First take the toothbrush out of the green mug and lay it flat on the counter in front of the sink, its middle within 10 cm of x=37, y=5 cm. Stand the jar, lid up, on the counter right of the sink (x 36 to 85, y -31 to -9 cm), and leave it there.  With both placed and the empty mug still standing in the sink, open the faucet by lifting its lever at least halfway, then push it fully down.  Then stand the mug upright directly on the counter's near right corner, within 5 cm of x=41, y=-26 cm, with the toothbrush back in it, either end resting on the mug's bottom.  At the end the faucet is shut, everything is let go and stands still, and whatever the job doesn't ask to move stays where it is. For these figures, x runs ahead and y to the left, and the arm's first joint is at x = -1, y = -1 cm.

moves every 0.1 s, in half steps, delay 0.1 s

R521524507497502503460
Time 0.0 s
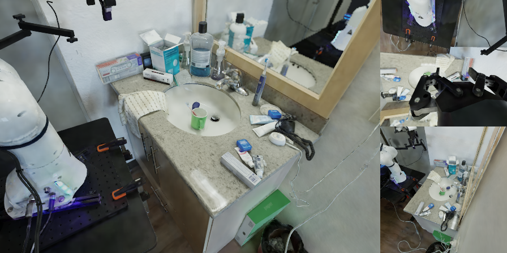C544 R435546413483598512434480573088e368490315

R542548514492504506460
R575584524486508509460
R602612531480510511464
R619628533477512514474
R626634538476512516483
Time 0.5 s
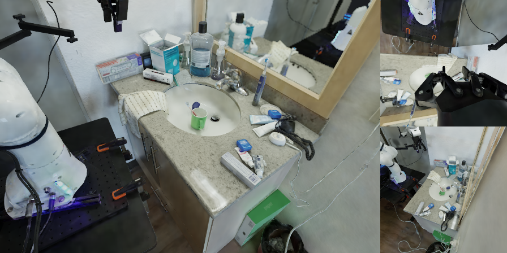C544 R445560416479598507439481577047e378485325

R629630540476510516493
R632624543476510516500
R632622546476510516500
R632622546476512516500
R633624547475514514500
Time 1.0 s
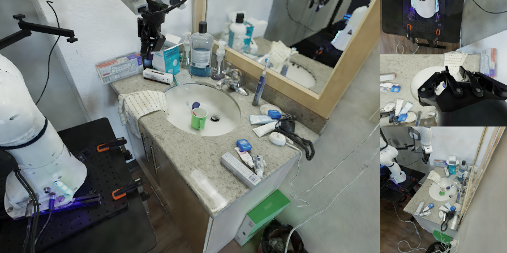C544 R464582422470595497445486582039e401480345

R633624547476514513500
R635626549476514513500
R635626549476514513500
R630628547476514513500
R626630543475512514500
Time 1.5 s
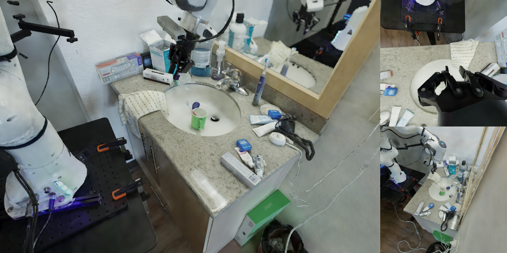C544 R485606429462592488453492588039e430490365

R609628538477510511500
R595624532480508509500
R575618527484506507500
R560610522487506504500
R544588515489504503500
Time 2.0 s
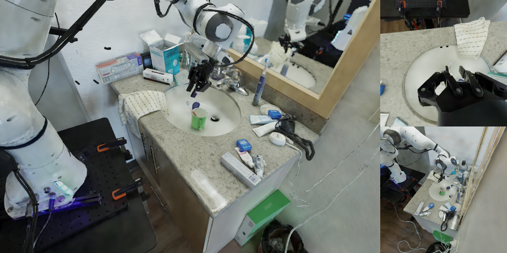C544 R501631435455588482458497591039e451511379

R534568508492502500500
R524536504493502499500
R518510501493500499500
R516496499494500497500
R513490496494500497500
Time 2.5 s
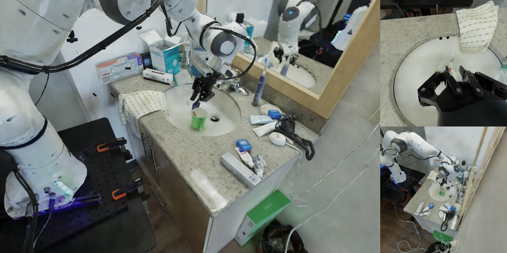C544 R505643437453587482459497591039e457523383

R508490494493500499500
R506492491493500499500
R504494493493500499500
R503498497
hold
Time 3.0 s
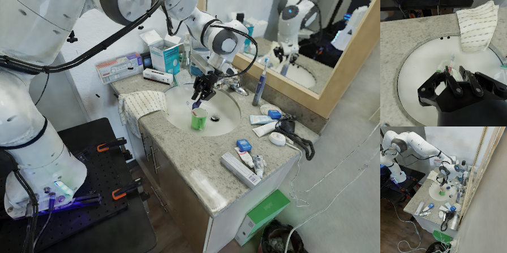C544 R506641437454587480459499591039e457523383

hold
hold
hold
hold
hold
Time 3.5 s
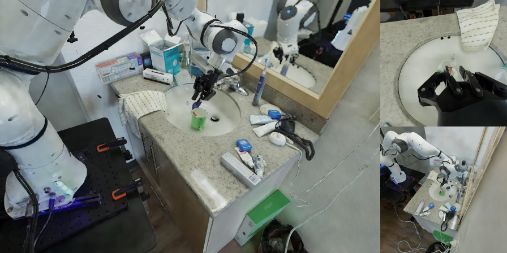C544 R506642437454586479459501591039e457524384

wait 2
R491518494
R484538493
R477554489
R473564487
R472560489
R473552490
R482532493
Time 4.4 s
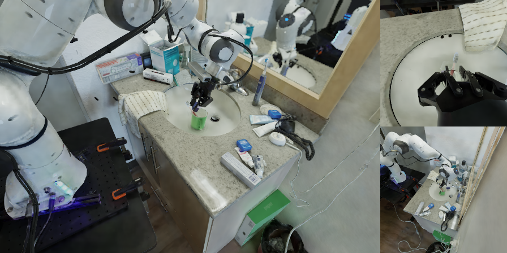C544 R502651435453585477459501591039e458526385

R487516496
R492506497
R494504497
R494502497504500499460
R494502497504500499460
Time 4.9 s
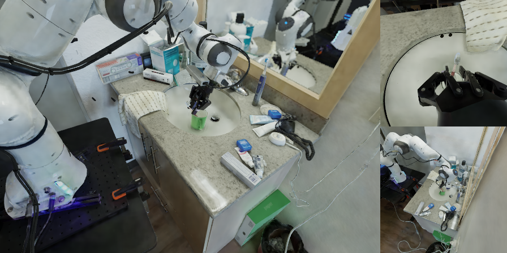C544 R501653435453586477459501591038e458527385

R494500497504500499463
R494496497504498499472
R494492497503498500482
R496490499503498500491
R497492500501498501492
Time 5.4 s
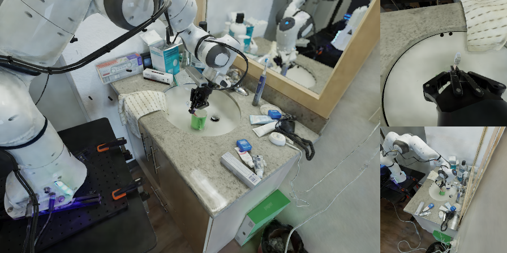C544 R501654434455586478459501591008e458526385

R499496501501498501492
hold
R499504501
R500504503
R500504503
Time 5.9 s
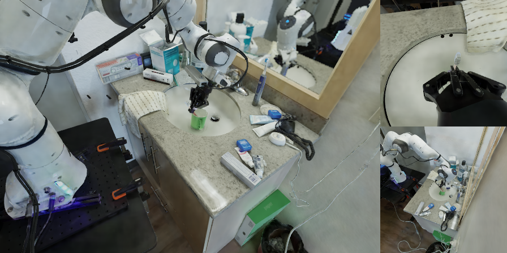C544 R501653434455586478458501591008e457524384

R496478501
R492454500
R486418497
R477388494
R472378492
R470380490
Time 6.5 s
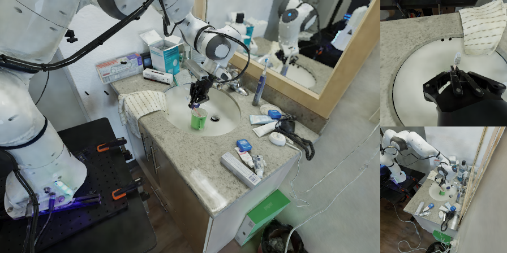C544 R501644434455587478457500590008e455519383

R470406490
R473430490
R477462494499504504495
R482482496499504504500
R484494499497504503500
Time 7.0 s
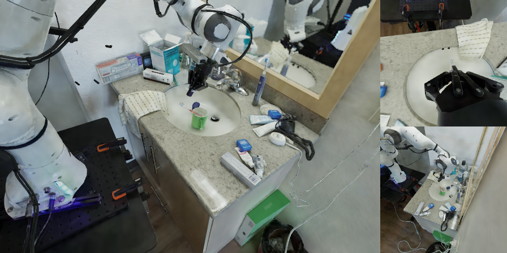C544 R498629433456587479456500590000e450510379

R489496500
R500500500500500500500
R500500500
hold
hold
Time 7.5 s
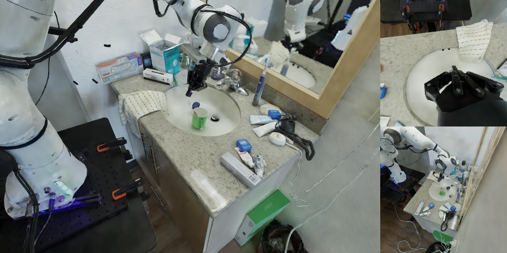C544 R497629432455587478456500590000e449510379

hold
hold
R517520508500500500540
R531540517500498500540
R550564527500498500538
R565584534500496500528
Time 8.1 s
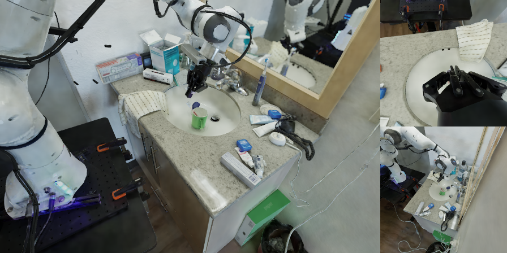C544 R498630433455587478456500590015e450511379

R567584532499496501519
R562576528499496501510
R550554518
R537532511
R528514506
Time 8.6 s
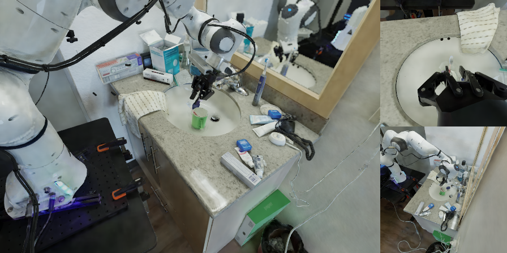C544 R504642437455587479456498590039e456522384

R523506500
R521504501
R518502501
R513500504
R506498503
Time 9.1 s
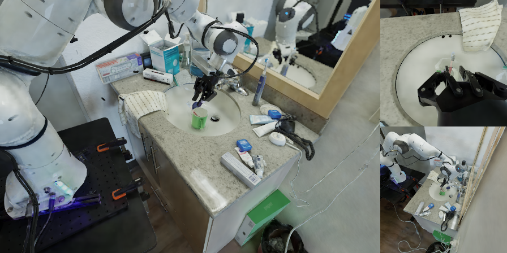C544 R507643437454586477455499589039e458526385

R501496501
hold
hold
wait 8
R489516492499498499500
R479534485499496499500
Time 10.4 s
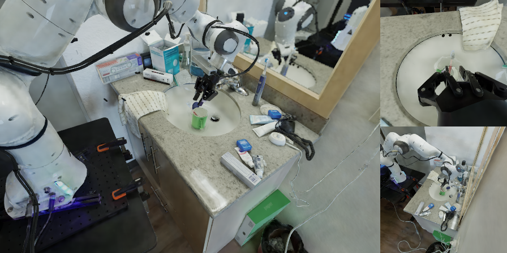C544 R508643438455586477454500589039e458527385

R473548482
R472556483501496496500
R474552486
R479546487
R487528493
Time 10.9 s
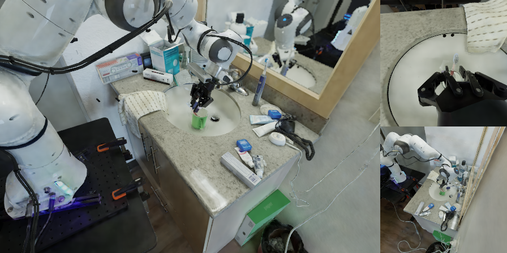C544 R503651435455586475453501588039e458527386

R496516496
R501506501
R503502503
R503500503503500497460
R503500503503500497460
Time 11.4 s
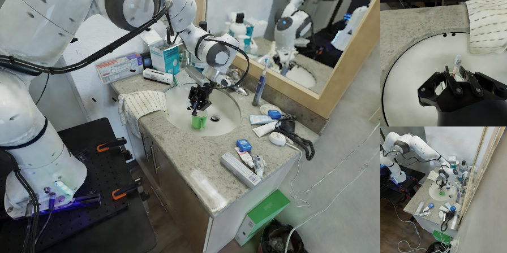C544 R501654434455586475452501588038e457527386

R501500501503500497463
R500500500501500499473
R500500500501500499482
R500500500500500500492
R500500500500500500492
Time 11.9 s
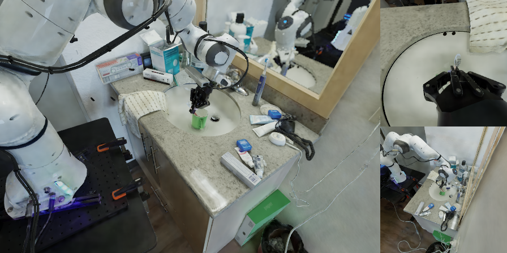C544 R502654434457587476452501588007e457526386

R500500500500500500493
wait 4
R496476499
R492452497
R486416494
R479388490
R473380487
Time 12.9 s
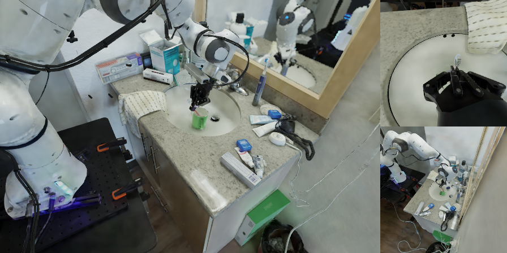C544 R502648434458587476452501588007e455522384

R470384487
R472410489
R473434490
R477464494499502504493
R482484499497502506493
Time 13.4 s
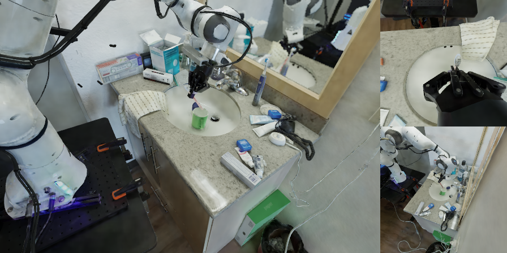C544 R500630433459588476451501587007e450511380

R486494500497504506493
R489498503499504504493
R490498504499504504493
R492496506
R492496506
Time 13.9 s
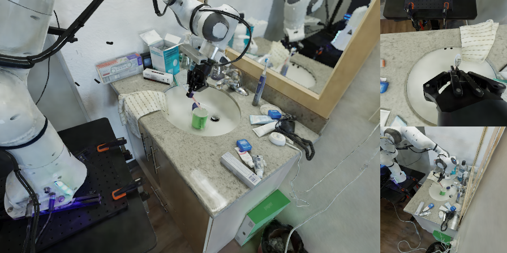C544 R498630432458587475451501587007e449510380

R496496507
R497496508
R500498508
R501498507
R503498506
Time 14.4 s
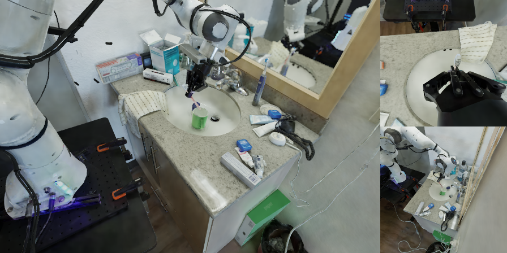C544 R497629432457587475452501588007e449510380

R503500506
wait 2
R503504500
R501504499
R501504499
R501504499
R501504499
hold
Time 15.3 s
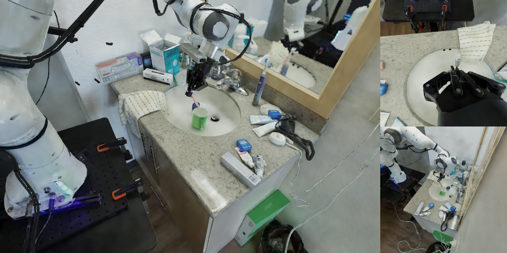C544 R497629432457587476452501588007e449510380

hold
hold
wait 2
R493500493500510489493
R484500485497522477493
R472500469497538460493
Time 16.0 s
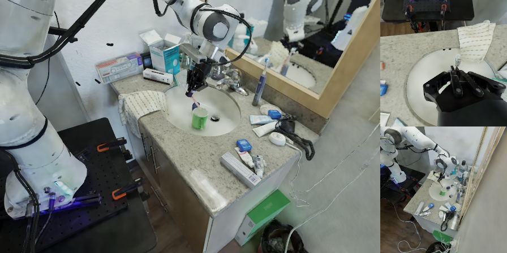C544 R498629433457587476455502589007e448509379

R455494452496548448493
R440486435493554439493
R432478424490556434493
R429478418490556431493
R427480417493556431493
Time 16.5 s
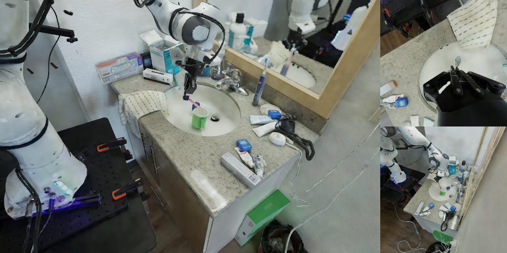C544 R494632429479596483489515598007e437498374

R427484417494554432493
R429488418495554434493
R432494424498552436493
R445496442501538453493
R442500445503538452493
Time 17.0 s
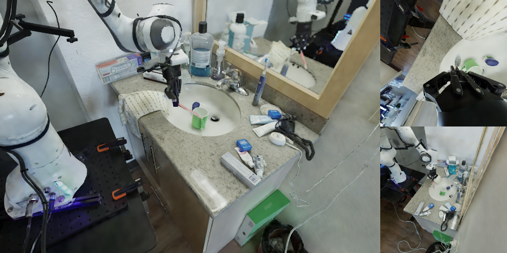C544 R484632417515596475534519592007e422487367

R445512445503538455493
R452514452503532460493
R440528447503534458493
R443542449503530460493
R447556448503528463493
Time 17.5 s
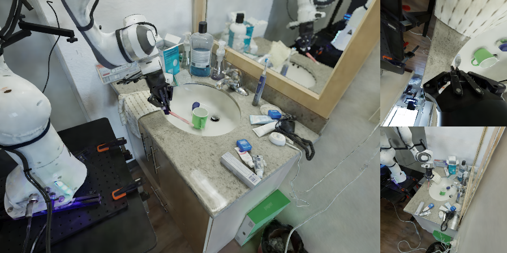C544 R477635409531590468557509581007e419486366

R460562461501518476493
R474562472500510486493
R489544483500504494493
R496526493
R499512501
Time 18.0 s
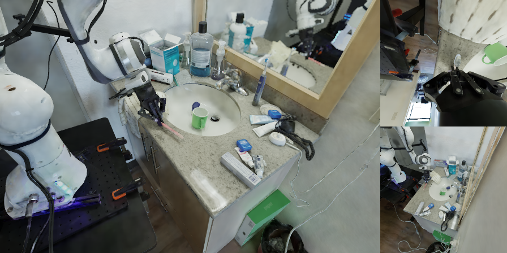C544 R471645403539584463568501573007e420489373

R500504506503494500493
R497502506503492500493
R496502504503492500493
R494504500503494500519
R492504497501496501519
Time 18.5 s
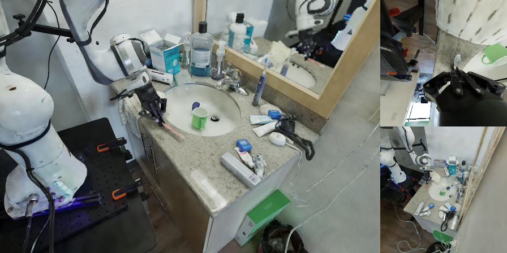C544 R472645404540584464567500574007e420490374

R491502494501498501518
R493500493500500500509
R494500494
R496500496
R496500496
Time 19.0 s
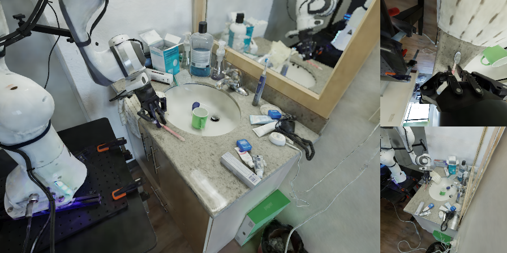C544 R471646404540585465566500575025e420490374

R496500496
R496500496
R496500496
R496500496
R497500497
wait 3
R506470508500496503500
R511440520499494504500
R529430545497470511529
R543426568493448518529
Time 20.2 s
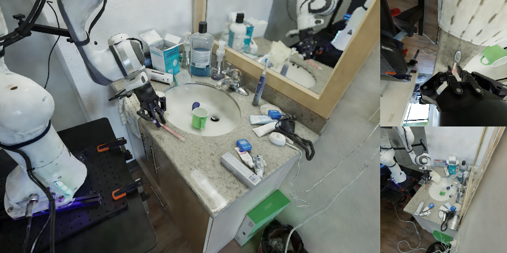C544 R471644405540585466565500576026e419489373

R551446579490432524526
R557472585490424527517
R558494586489420528508
R560508587489418528500
R560516590489418528500
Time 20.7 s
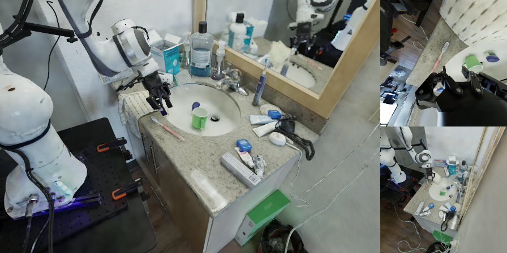C544 R478637417540589479527510596054e419487368

R561522594487418530500
R563524596487418530500
R564526597489416528500
R566526599489416528500
R564526597490416527500
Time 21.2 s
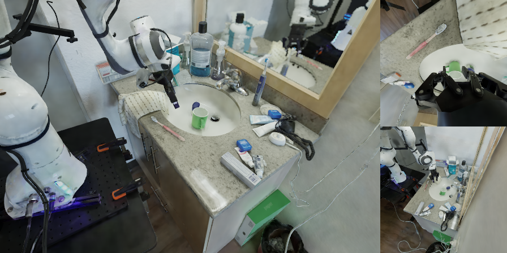C544 R486639430531595491474517595054e426491372

R564526600492416528500
R563526602493416530500
R564530600492416531500
R564534600490416530500
R564550603490422530500
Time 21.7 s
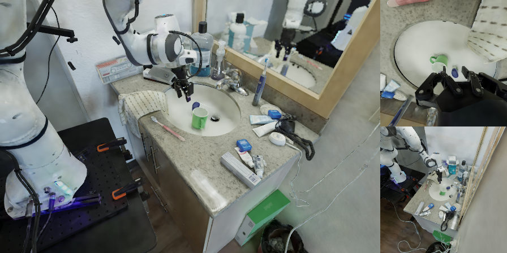C544 R495642444518598498428514568054e438499375

R564564606492428528500
R560584599496446524500
R556600592497462520500
R544596575500478514500
R536582561500488511500
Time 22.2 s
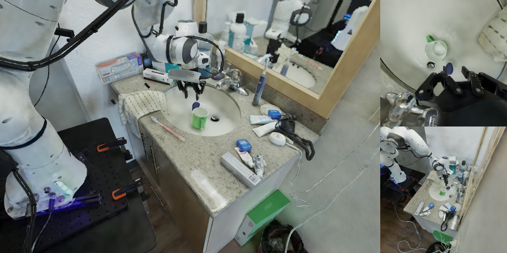C544 R503654458507600497407508536054e452514380

R527552544500494508500
R521524532500496506500
R519504524
R516496518
R511494514
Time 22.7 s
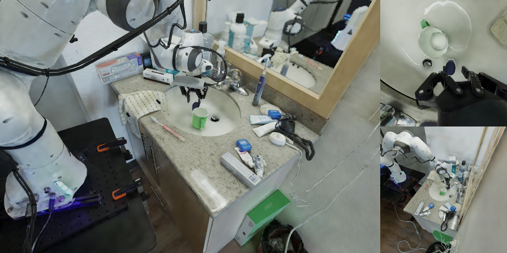C544 R506663462505600498406505534054e457524384

R510496513
R506498511
R503502508
R500504506
R500504503
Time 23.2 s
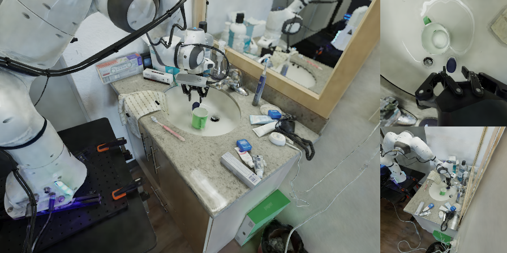C544 R507662464503600497406504532054e457525385

hold
hold
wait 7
R500516500499496501500
R503536500497494503500
R504554501497494503500
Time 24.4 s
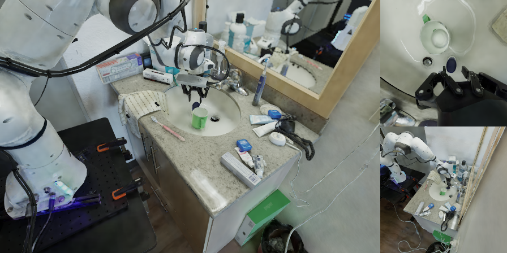C544 R507663464503600497405503532054e458526385

R506570503
R507570504
R510562504
R513542507
R516526507
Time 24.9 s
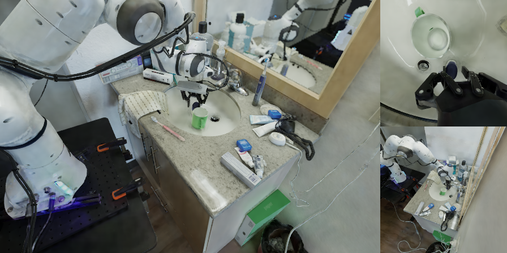C544 R506672463499600495405501531054e459532387

R517514508
R516510507
R514508506
R513510504
R510510504501498496460
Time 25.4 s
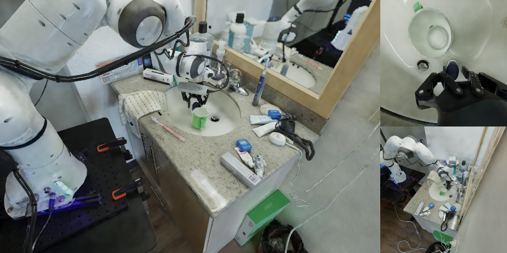C544 R507673464500600496405501530054e460534387

R508508503500498497460
R504506501501498499460
R504502501501500499460
R501502499500500500463
R503502497500500500463
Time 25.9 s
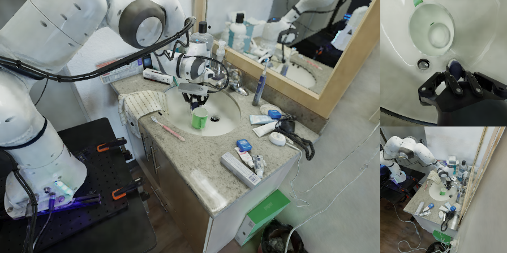C544 R507674464501600496405502530036e460535388

R503502497500500500463
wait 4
R500476503
R497450506
R494416511
R490386513
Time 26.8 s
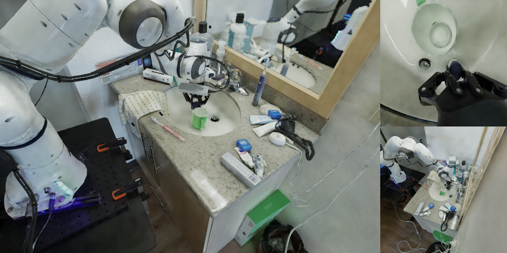C544 R509673465502600497405503530036e459534388

R484364504
R479354496
R472374486496500504490
R466398480496500507490
R462434476497500508490
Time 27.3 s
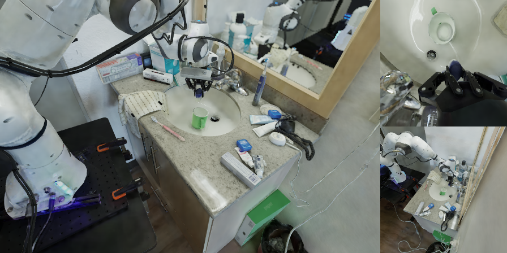C544 R512655469505600498405505530036e457525385

R460458478496500510490
R462474479497500508490
R463478480497500508490
R465476485497500508490
R466474486497500508490
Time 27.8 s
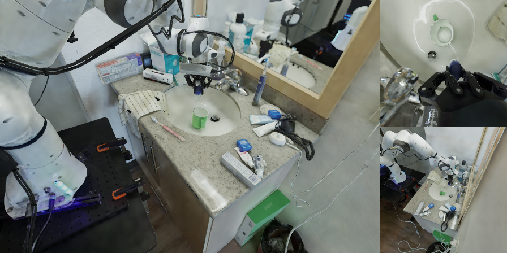C544 R511651468504600497405505529036e455521384

R473474487499500507490
R480478489
R489488492
R494496494
R500504500
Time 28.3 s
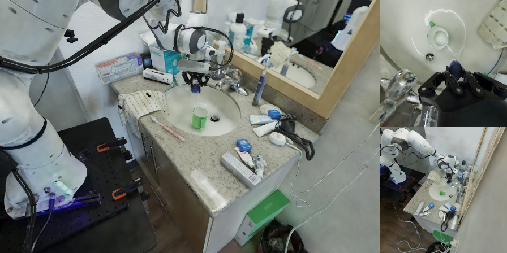C544 R507647466501600496404502529036e454518383

R503506503
R504506504
R504506507
R504504507
R504504507
R504504507
R504504507
R504504507
R508488477500508497490
R514470449500514497490
R521446402500524494490
R522420361499532490490
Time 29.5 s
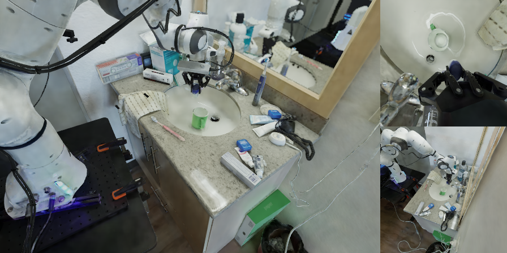C544 R508647463500600496405501532036e454516380

R519412330497538489490
R512412312496540487490
R506432303497542486490
R500452301497544486490
R499472302499544487490
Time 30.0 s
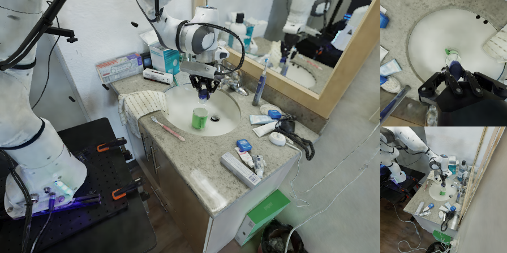C544 R516636436503600494414506550036e448502368

R499482305499546487490
R500486309500546486490
R503486312500546486490
R503484320500544486490
R503482326500542486490
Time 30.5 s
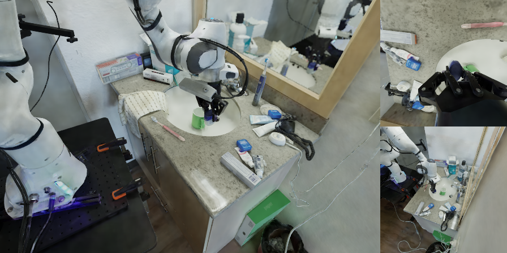C544 R520635400507599491430511571036e442494357

R501498357499534487490
R499514387500528489490
R494528432499518490490
R491540466499512493490
R493530490499506493490
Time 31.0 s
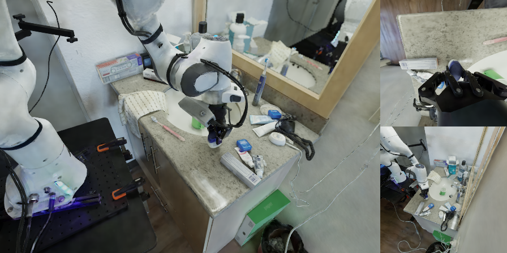C544 R522638375509599489445514582036e440492351

R496520499500504494490
R499508501500504494490
R499502499499502496490
R499502499499502496490
R499502499499502496490
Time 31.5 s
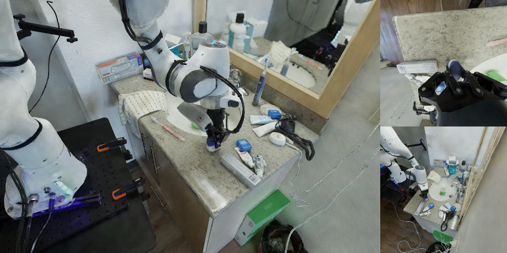C544 R522641375509599490445514583036e442493352

R499502499499502496520
R499502499499502496520
R499502499500502497520
R499502499500502497514
R499500499499502499505
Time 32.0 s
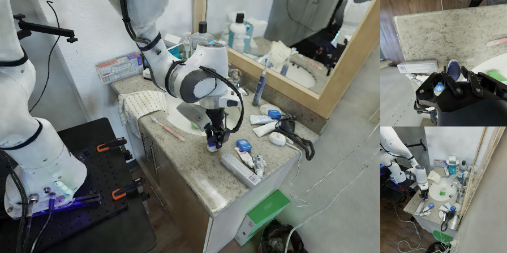C544 R522641376511599489446515583053e442493352

hold
hold
hold
hold
hold
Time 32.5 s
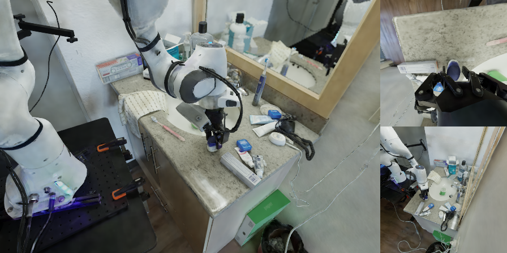C544 R522641376511599489447516583056e441492352

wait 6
R497468500
R496436501
R494404531506498497500
R492380562510498493500
R491396609520496489500
R487424639525494483500
R485452657530494481500
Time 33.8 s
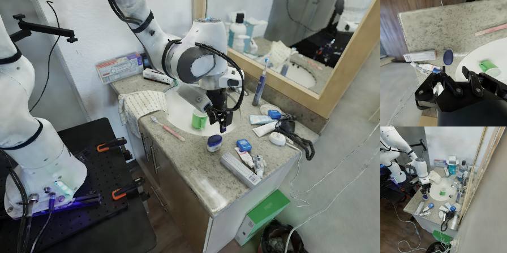C544 R524626385518598493448515584056e433488351

R491472666531496480500
R497478665532498479500
R504480667532498479500
R511482668532498476500
R518484670532498476500
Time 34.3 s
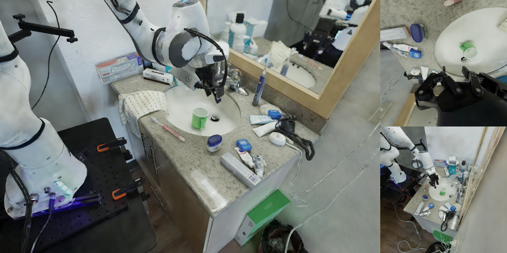C544 R522618417532594512446508584056e430487356

R529490664528498480500
R538498658524498481500
R549508644517500489500
R556516634511500491500
R554522607507500493500
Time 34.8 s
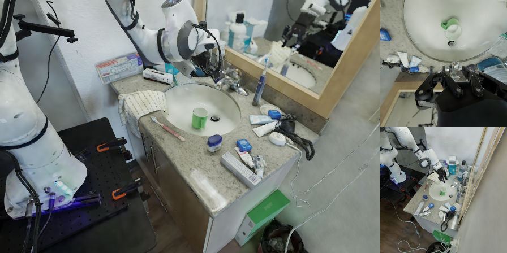C544 R524614445542586527446501584056e433492366

R551524585
R541520552
R531516531
R523510514
R517508508
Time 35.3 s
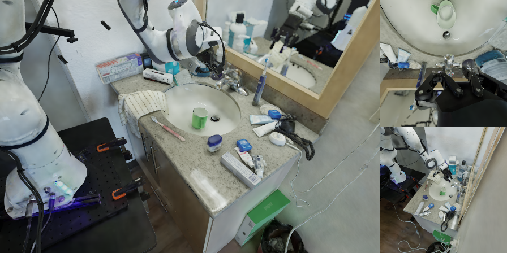C544 R529617457544585529446500584056e437497374

R513506507
R511506506
R510508507
R507506504
R504504504
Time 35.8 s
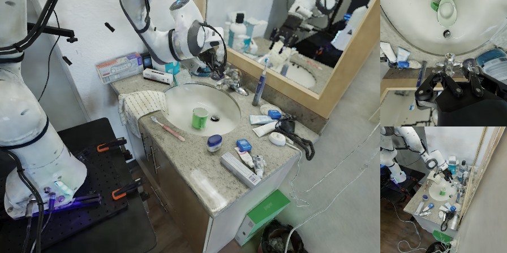C544 R531617457545585529446500584056e438498375

hold
hold
hold
hold
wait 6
R507514504499500501460
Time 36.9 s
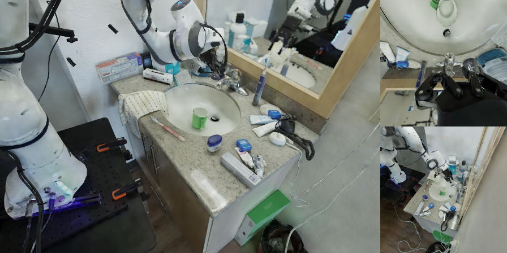C544 R531617458545585529446500584056e439499376

R517528511499500501460
R524538515499500501460
R530544521499498501464
R527536518500498500474
R520524514500496500483
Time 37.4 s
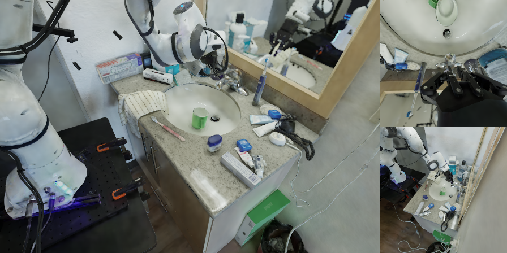C544 R533621459545585528447500585019e441501377

R518504513500496500493
R521486513
R521474513
R523470511
R523468511
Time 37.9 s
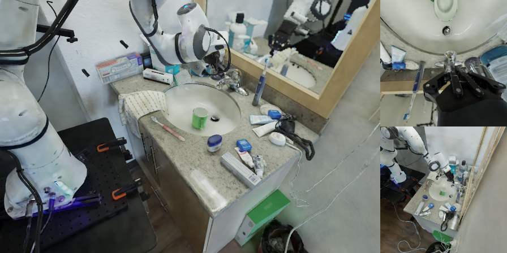C544 R536621461545585528448499585007e443503378

R524462513
R526458514
R526458514499494499500
R518468510
R513476507
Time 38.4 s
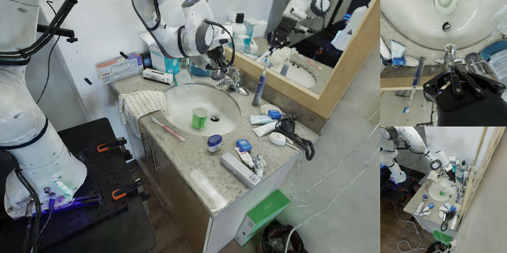C544 R539617463544585528448499585007e444503377

R493468493
R476454482
R472436480
R472426478
R494434492
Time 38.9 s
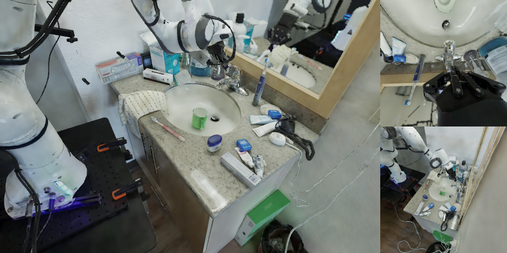C544 R539611464545585529448499585007e443501375

R518450504
R533480513497496500500
R545502520
R537512517
R528516514497494500500
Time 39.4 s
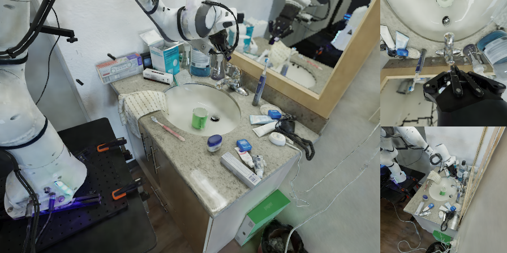C544 R542603465545584529448499585007e441499373

R518514510497494500500
R511508506497494500500
R510504504497494500500
R508502503
R507502501
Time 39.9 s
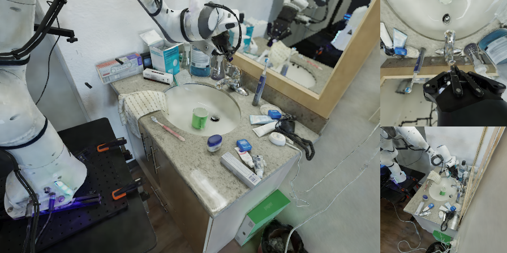C544 R544605466545585528447500585007e443501374

R506504500
R503504500
hold
hold
hold
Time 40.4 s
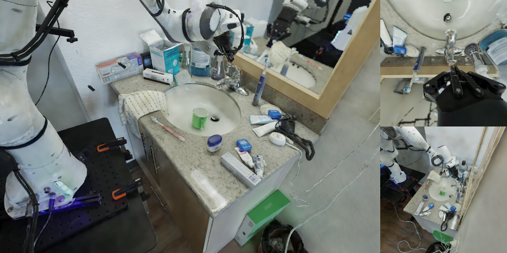C544 R545605467545585529446500584007e444502374

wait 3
R506514503
R511532506
R506538503
R500540500
R494536494
R489530492
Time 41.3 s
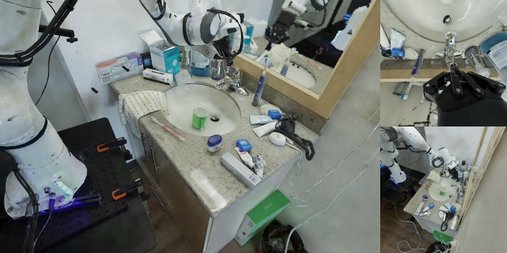C544 R545610467543586528445500584007e446504375

R484530490
R479532487
R479532485
R479530485
R482524487
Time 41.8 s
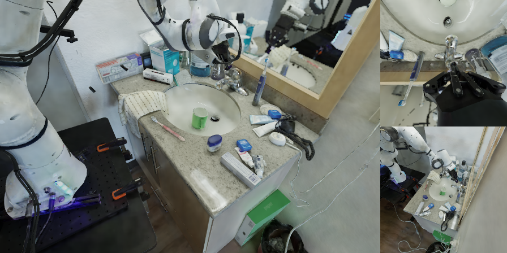C544 R544614466543586528445500583007e446505377

R486516489
R489512492
R490508493
R490508493
R490508493
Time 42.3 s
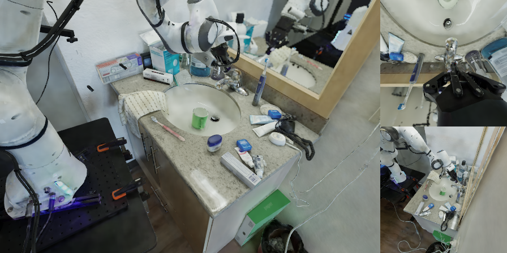C544 R543616465543585528445500583007e446505377

R490508493
R493504493
R493504493
R491504494
R491504494
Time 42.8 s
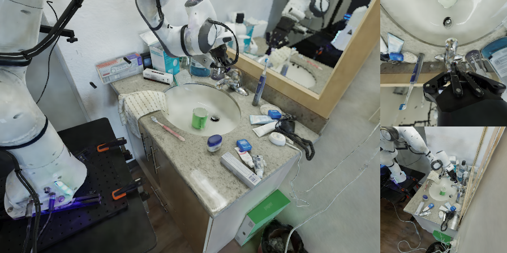C544 R542616465545584529445500584007e445505378

R491504494
R494504494
R496504496
R497504497
R497504497
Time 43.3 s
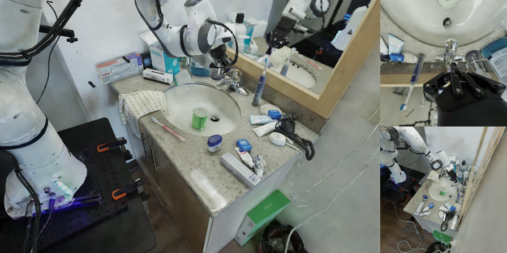C544 R542616465545584529446500584007e444504377

R497504497
R497504497
R497504497
R497504497
R497504497
R499504499
R499504499
R499504499
R484484490
R470462482
R429472461497502506528
R396484443496506507528
R382514440487514518525
R382540443479522530516
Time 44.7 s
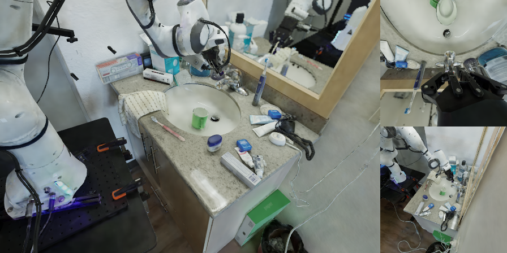C544 R531619458541588524447501585023e441500375

R395562455475528537507
R411576471476530538500
R436584490483526531500
R460592503487520524500
R487598518496514516500
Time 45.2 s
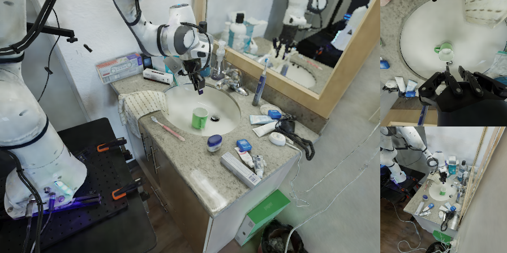C544 R509635445521598500460509591035e437499377

R507600530501510510500
R523582539506508503500
R533562547510506499500
R537532551513504496500
R540508551511502494500
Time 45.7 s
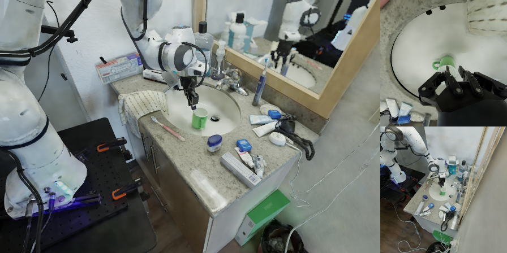C544 R503654442513599493464511592035e442506383

R541490549511502494500
R541484546513502493500
R540482545511502494500
R537484542511502494500
R531488537508502494500
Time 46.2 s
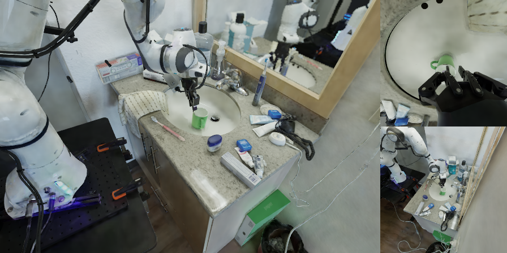C544 R505655444514599495464510593035e444509384

R520496525506500497500
R509502514
R503506506
hold
hold
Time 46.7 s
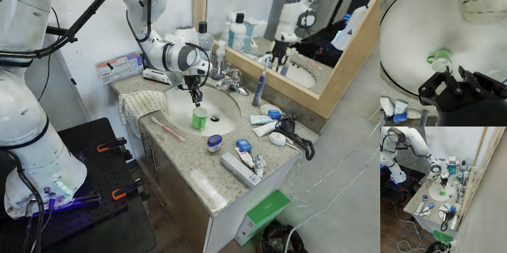C544 R508654449516599498465508594035e444510385

R499498496
R497496497
R497496497
R497496497
R497496497
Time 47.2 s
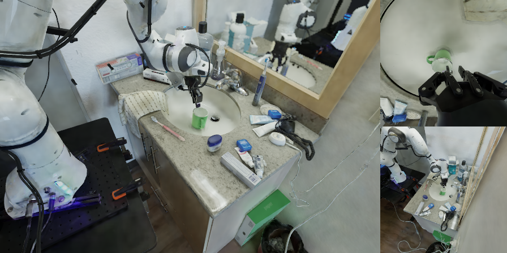C544 R508654449515599498465508593035e444510385

R497496497
R497496497
R501520496
R504546496
R507564496
R510576499
R511560503
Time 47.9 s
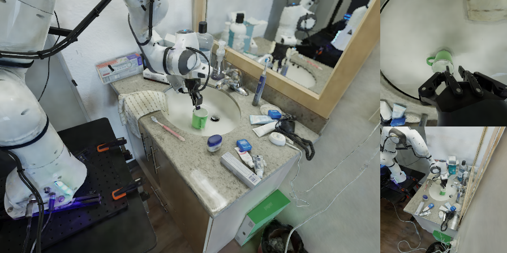C544 R508658447515599498465508593035e445512386

R511540508
R510520510
R507508510
R506504506499500499464
R503504503497500500464
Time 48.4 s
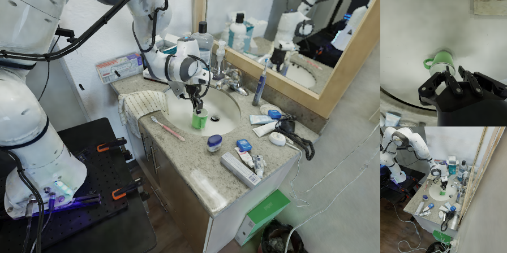C544 R509664448515599498464507593034e447516389

R501504499497500500467
R499504496497502500477
R500502494497502500486
R497500494497502500493
R497500494499502501493
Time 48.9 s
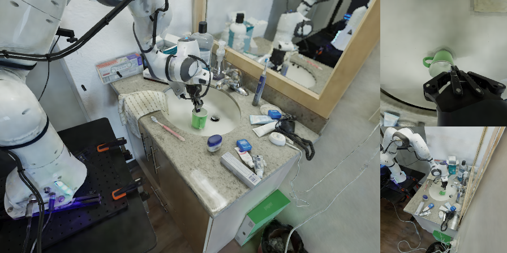C544 R510664449515599498464508593006e448517389

R497500494499502501493
R499500496
R497500497
hold
hold
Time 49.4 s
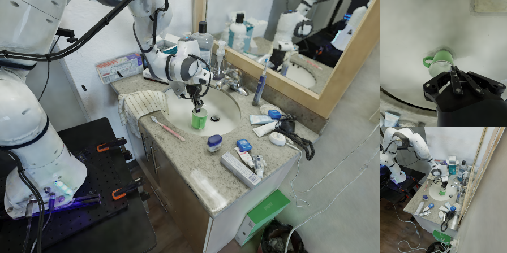C544 R510664448515599497465508593006e447517389

R496472496
R494444492
R493410487
R490380487
R484384485
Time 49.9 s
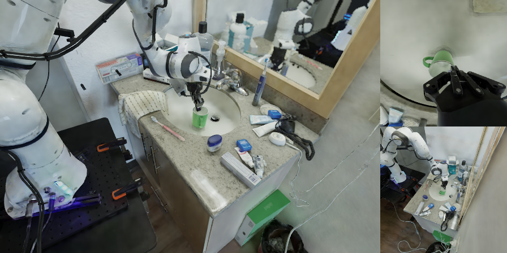C544 R511660448516599496466509593006e446515388

R479398482
R476432485
R477460486503496503493
R479478490503496503493
R482486493504496504493
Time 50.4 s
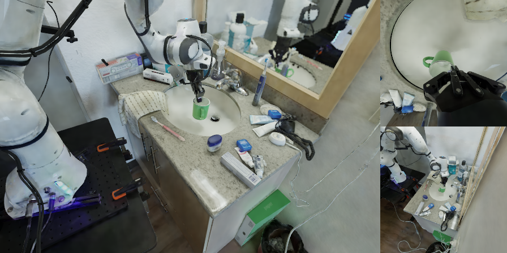C544 R511647446517599495467510594006e442506383

R484486496504496504493
R487484499506496503493
R490482499504496501493
R492484500
R496490501
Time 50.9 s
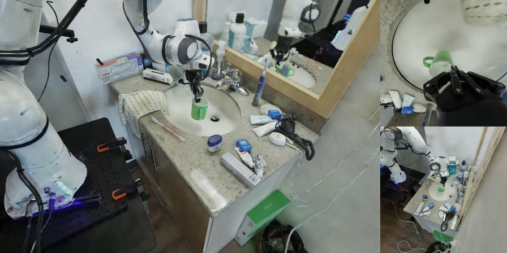C544 R509646445515599496466510593006e442505382

R497498503
hold
R503506503
R503504503
R503504503
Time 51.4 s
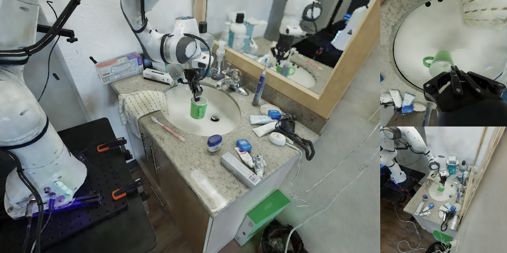C544 R508645445515599497465508593006e441503380

R503504503
R503504503
R503504503
R503504503
R503504503
R506476483500504500493
R510448465500506500493
R512404436501512499493
R509366408500516497493
R504346380497520497493
R496340361497522497493
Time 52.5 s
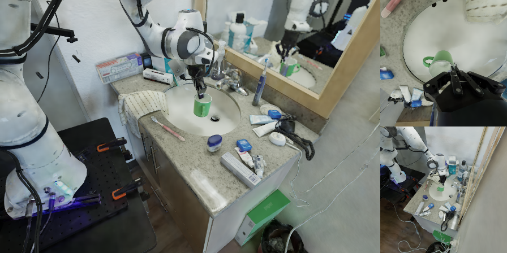C544 R513635440517599498471507595006e438498375

R494362342497526497493
R492388326500530497493
R493426313500532497493
R496454308500534497493
R498470309501536496493
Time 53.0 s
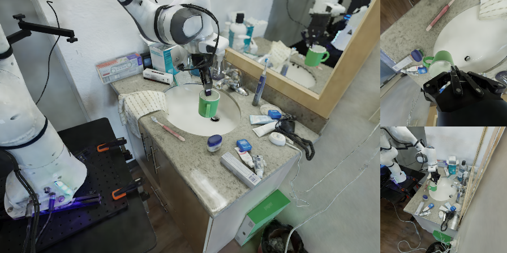C544 R517614412519598495489507599006e425486358

R502478313501536493493
R506478318503534492493
R508478319501534490493
R510488322501534490493
R510498325501532490493
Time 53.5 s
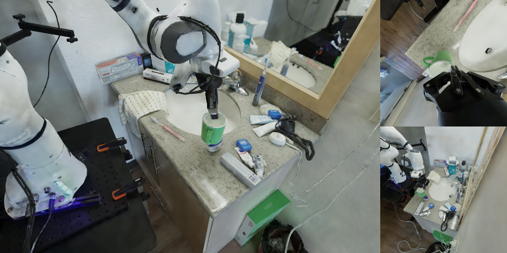C544 R520612377519598492511506599006e419482346

R511534344500524492493
R509566363500516494493
R505586401499506496493
R508598429
R510590462
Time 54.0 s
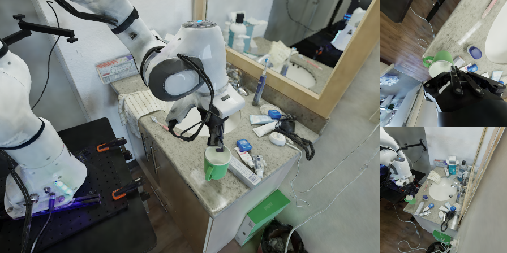C544 R522620350522597491526503597006e421483342

R511578480
R510548490
R513524493
R514504491
R510504490
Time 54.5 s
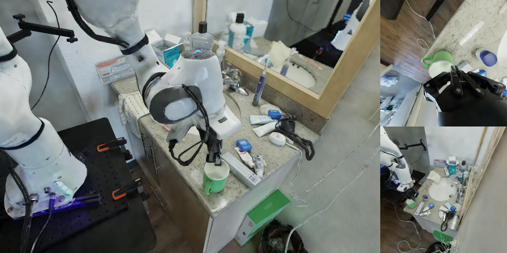C544 R522631347522597492525503597006e430486345

R510504490
R510504490
R511504491497500500527
R508504494497500500527
R506504497497500500527
R503500500499500501518
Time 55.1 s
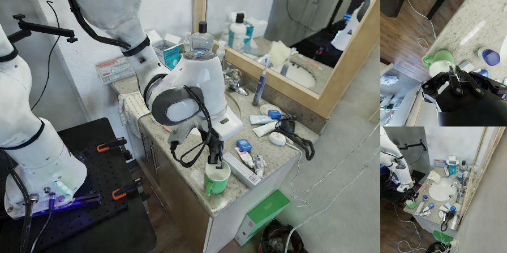C544 R523632346522597490524504597020e431486345

R501496504500502500509
R500494506
R497496506
R496496504
R496496504
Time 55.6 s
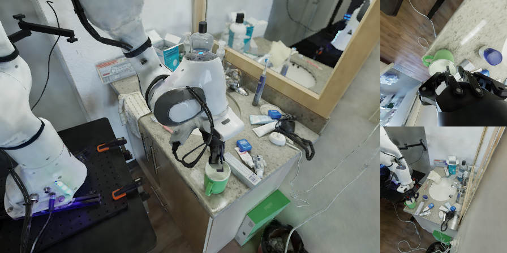C544 R524632346522597490524505597034e432487346

R496496501
R496496501
R494496500
R494496500
R496496499
R496496499
R496496499
R497498500
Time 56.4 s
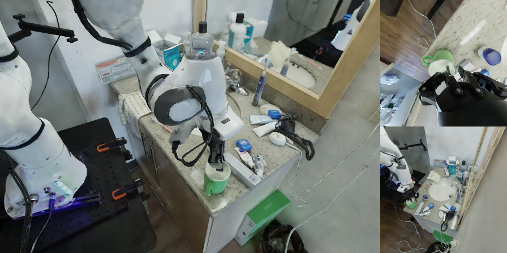C544 R523632346522597490525505597034e432487346

hold
hold
R497502500
R497502500
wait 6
R496464501
R493430504
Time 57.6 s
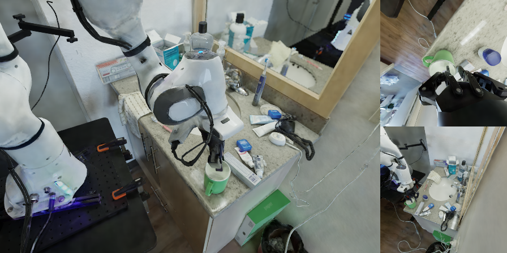C544 R523632346522597490525505597034e430486345

R473392521500504497500
R456366538500508497500
R421406574499520493500
R394454604500528489500
R376502625500536489500
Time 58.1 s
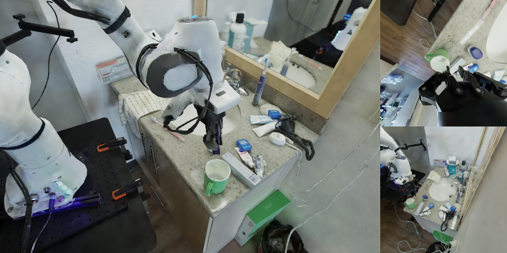C544 R518615353523597488530505595034e416481341

R372530632500540489500
R378538629499542487500
R385536628499542487500
R390538625499540487500
R395540624499538487500
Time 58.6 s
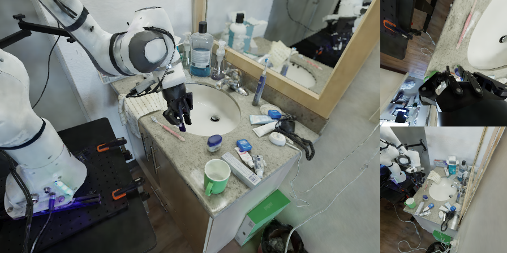C544 R494620378526595481552503585034e407480343

R406552612497530489500
R417564604499524493500
R431580592500516497500
R441590588500510500500
R458582577499506501500
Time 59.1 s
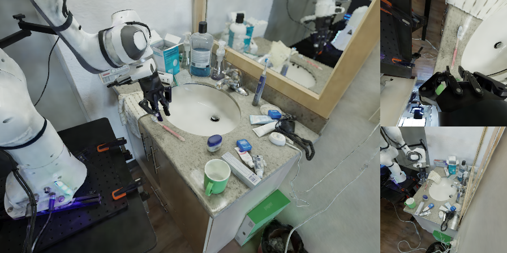C544 R475628396529593476565499576034e409481350

R469574568
R486552551
R499536538
R506522528
R506514523
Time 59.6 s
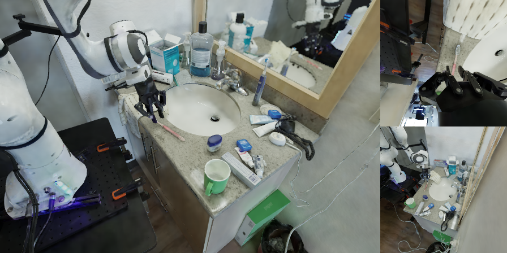C544 R469637403528593475566500575034e417483358

R504512521
R503512520
R502512518
R501510513
R501506507
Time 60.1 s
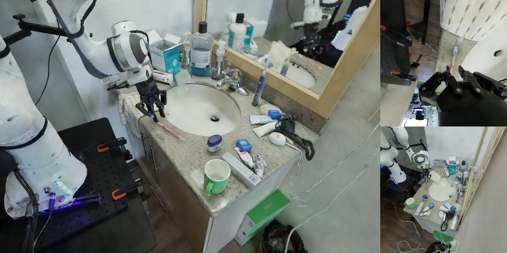C544 R470638405528593475566500575034e419484360

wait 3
R500496497
R500496497
R500496497
R500496497
R500496497
R500496497
R500496497
R507512490
R514530486501502499500
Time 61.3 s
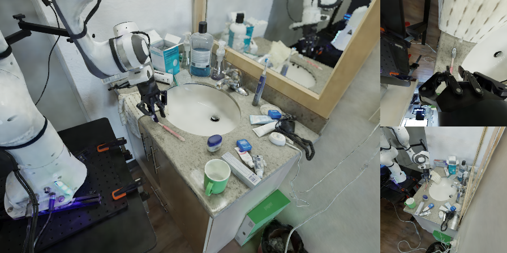C544 R470639406528593475566500575034e421485361

R517542483
R514552483
R508550491503502506500
R507544501504502507500
R504534507504502507500
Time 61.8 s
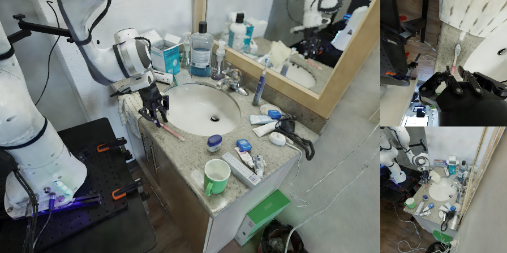C544 R472643402530592473567500575034e424486362

R504524510506502506500
R503520508504500504465
R503518508504500504465
R501518507504500504468
R501518507504502504478
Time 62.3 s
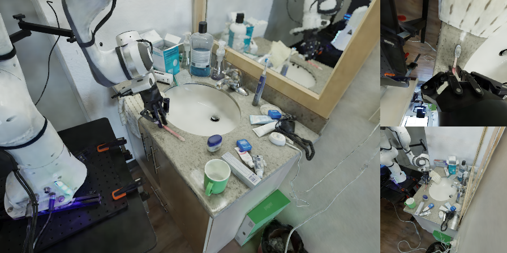C544 R473645402529592473567500575017e426487363

R500516506504502504488
R499514504503500503493
R497514503501500504493
R494514503501500504493
R494514503
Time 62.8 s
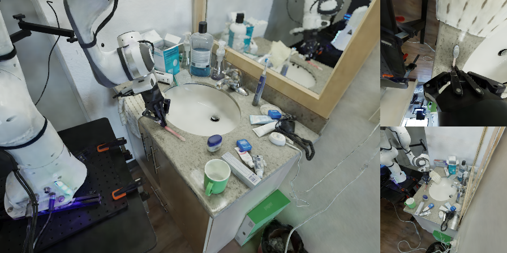C544 R474645403529592475567499574006e426487363

R494514503
R493514501
R493514501
R493490501
R493466501
R493442501
R494416500
R494410497
R493414487
R486436477496496499493
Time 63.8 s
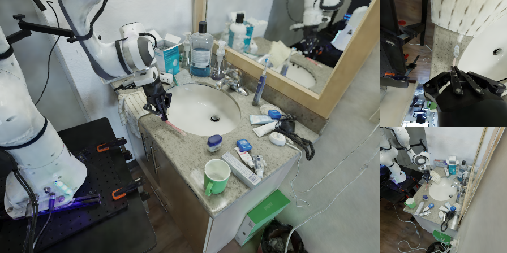C544 R475638406527594477568499573006e422485361

R483456475494498500493
R480472475493498501493
R481478476493498501493
R483480480493498501493
R483480480493498501493
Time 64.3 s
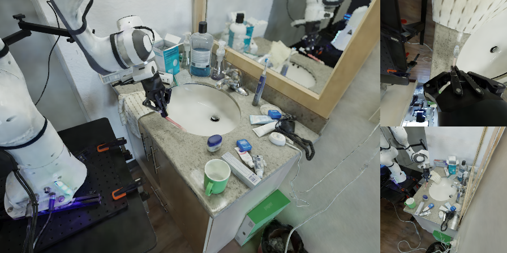C544 R475634405528593477568498574006e417483358

R487480485
R491482489
R499488493
R501496496
hold
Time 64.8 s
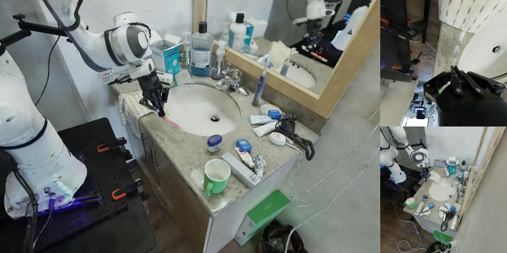C544 R473631403528593475567500574006e414482356

R501504501
R501506504
R500506506
R500506506
R500506506
R501506504
R501506504
R501504504
R501504504
R503502506
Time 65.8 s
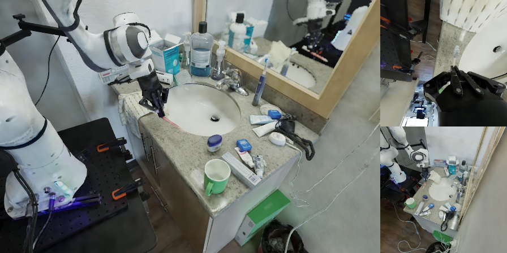C544 R473632403528593474567501574006e414482355

R503500506
R503500506
R501500504
hold
hold
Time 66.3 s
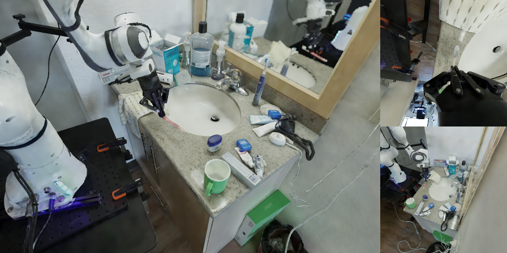C544 R473632403527593474567501574006e414482355

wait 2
R513480482509500508493
R525460463517500517493
R545428432528500528493
R558400402537498534493
R562382384541496538493
R559376375547494541493e413488389
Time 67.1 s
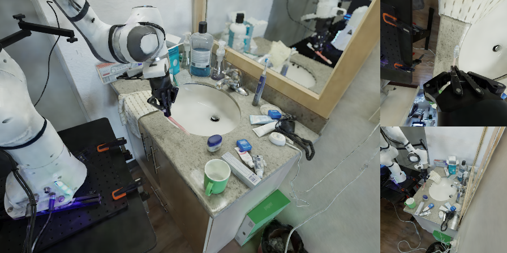C544 R481625397512598485569503572006e410481349

R555380368547494544493e440494404
R555386374550494546493
R560396382550494546493
R566410388547494546493
R572422388544494546493
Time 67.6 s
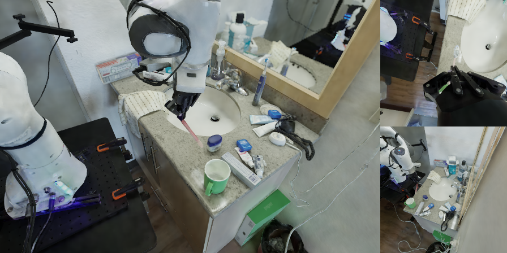C544 R493605372485598515569500572006e405480336

R581434386543494548493
R587462389538492546493
R591486393536492544493
R576544423521492532493
R559592449510492521493
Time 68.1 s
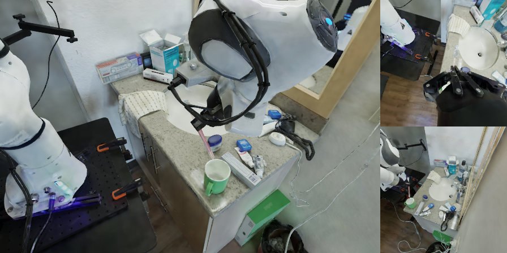C544 R505593350462583540569497572006e424484339

R539618474503492514493
R525620486501494510493
R521600487501496504493
R518582487
R517562489
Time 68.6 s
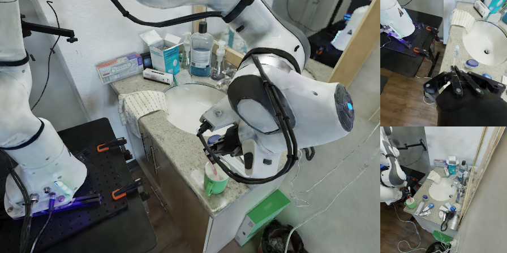C544 R511614345454579541567501574006e446494346

R514550491
R511528494
R508514497
R506506497
R506504497
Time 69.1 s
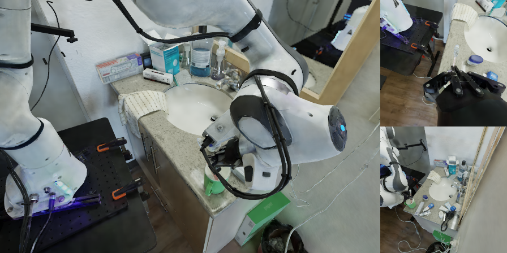C544 R513621344454579541567501574006e451498347

R504504496
R504504496
R503504497500500500522
R503504497500500500522
R501502499500500500521
R501500501500500500512
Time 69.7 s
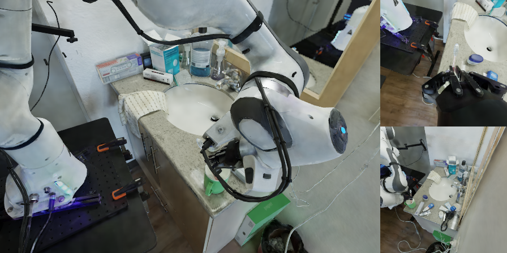C544 R513622344454579541567500574019e451499347

hold
R500496503
R499496501
R499496501
R499496501
R497496500
R497496500
R497496500
R497496500
R497496500
R497496500
R497496500
R497496500
R497496500
R497496500
R497498500
R496498501
R496500501
R496500501
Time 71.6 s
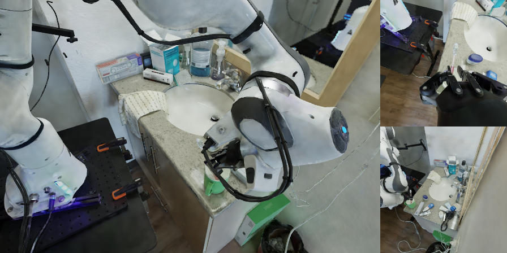C544 R514622344455579541567500574028e451499347

R496500501
R496500501
R510470487501500501532
R525440474500500500532
R544406459500500500530
R558384445497500500520
R553396446496500501511
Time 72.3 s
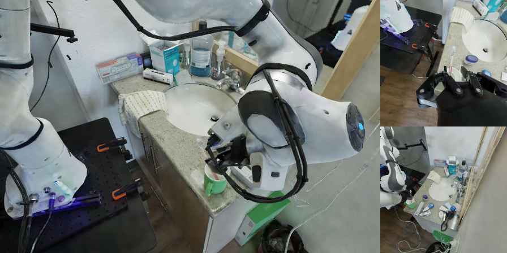C544 R516614342455578544567498574052e450498345

R544418453493498501500
R528458469492496503500
R517486480493496504500
R508504489493496504500
R507510490493496504500
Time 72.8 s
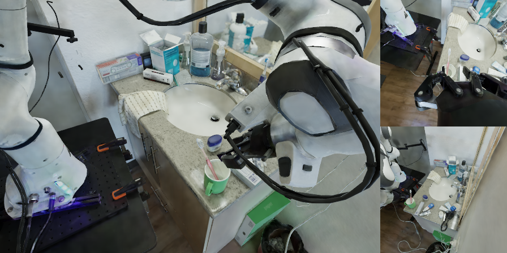C544 R522600337457578545568496573059e449497342

R506510489493496504500
R506510489493496504500
R507510490493496504500
R508508494494498503500
R506506497
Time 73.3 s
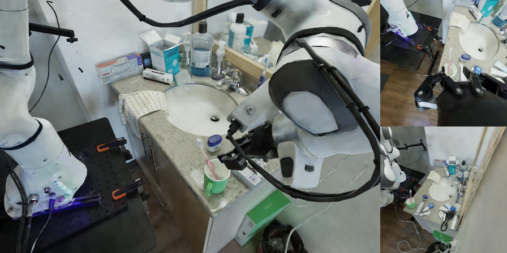C544 R522601335455579542567499574059e450498342

R503502500
hold
hold
hold
hold
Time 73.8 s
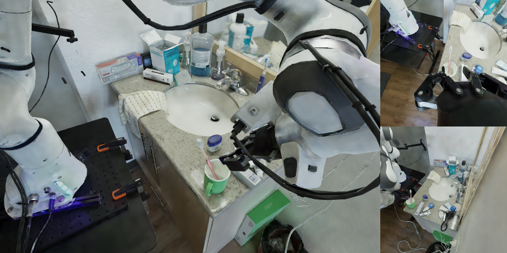C544 R523601335454579541567500574059e452499343

hold
hold
hold
hold
hold
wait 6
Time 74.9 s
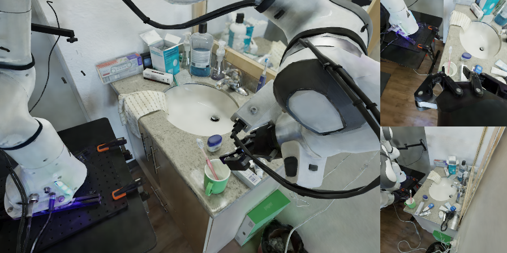C544 R523601335454579541567500574059e451499343

done
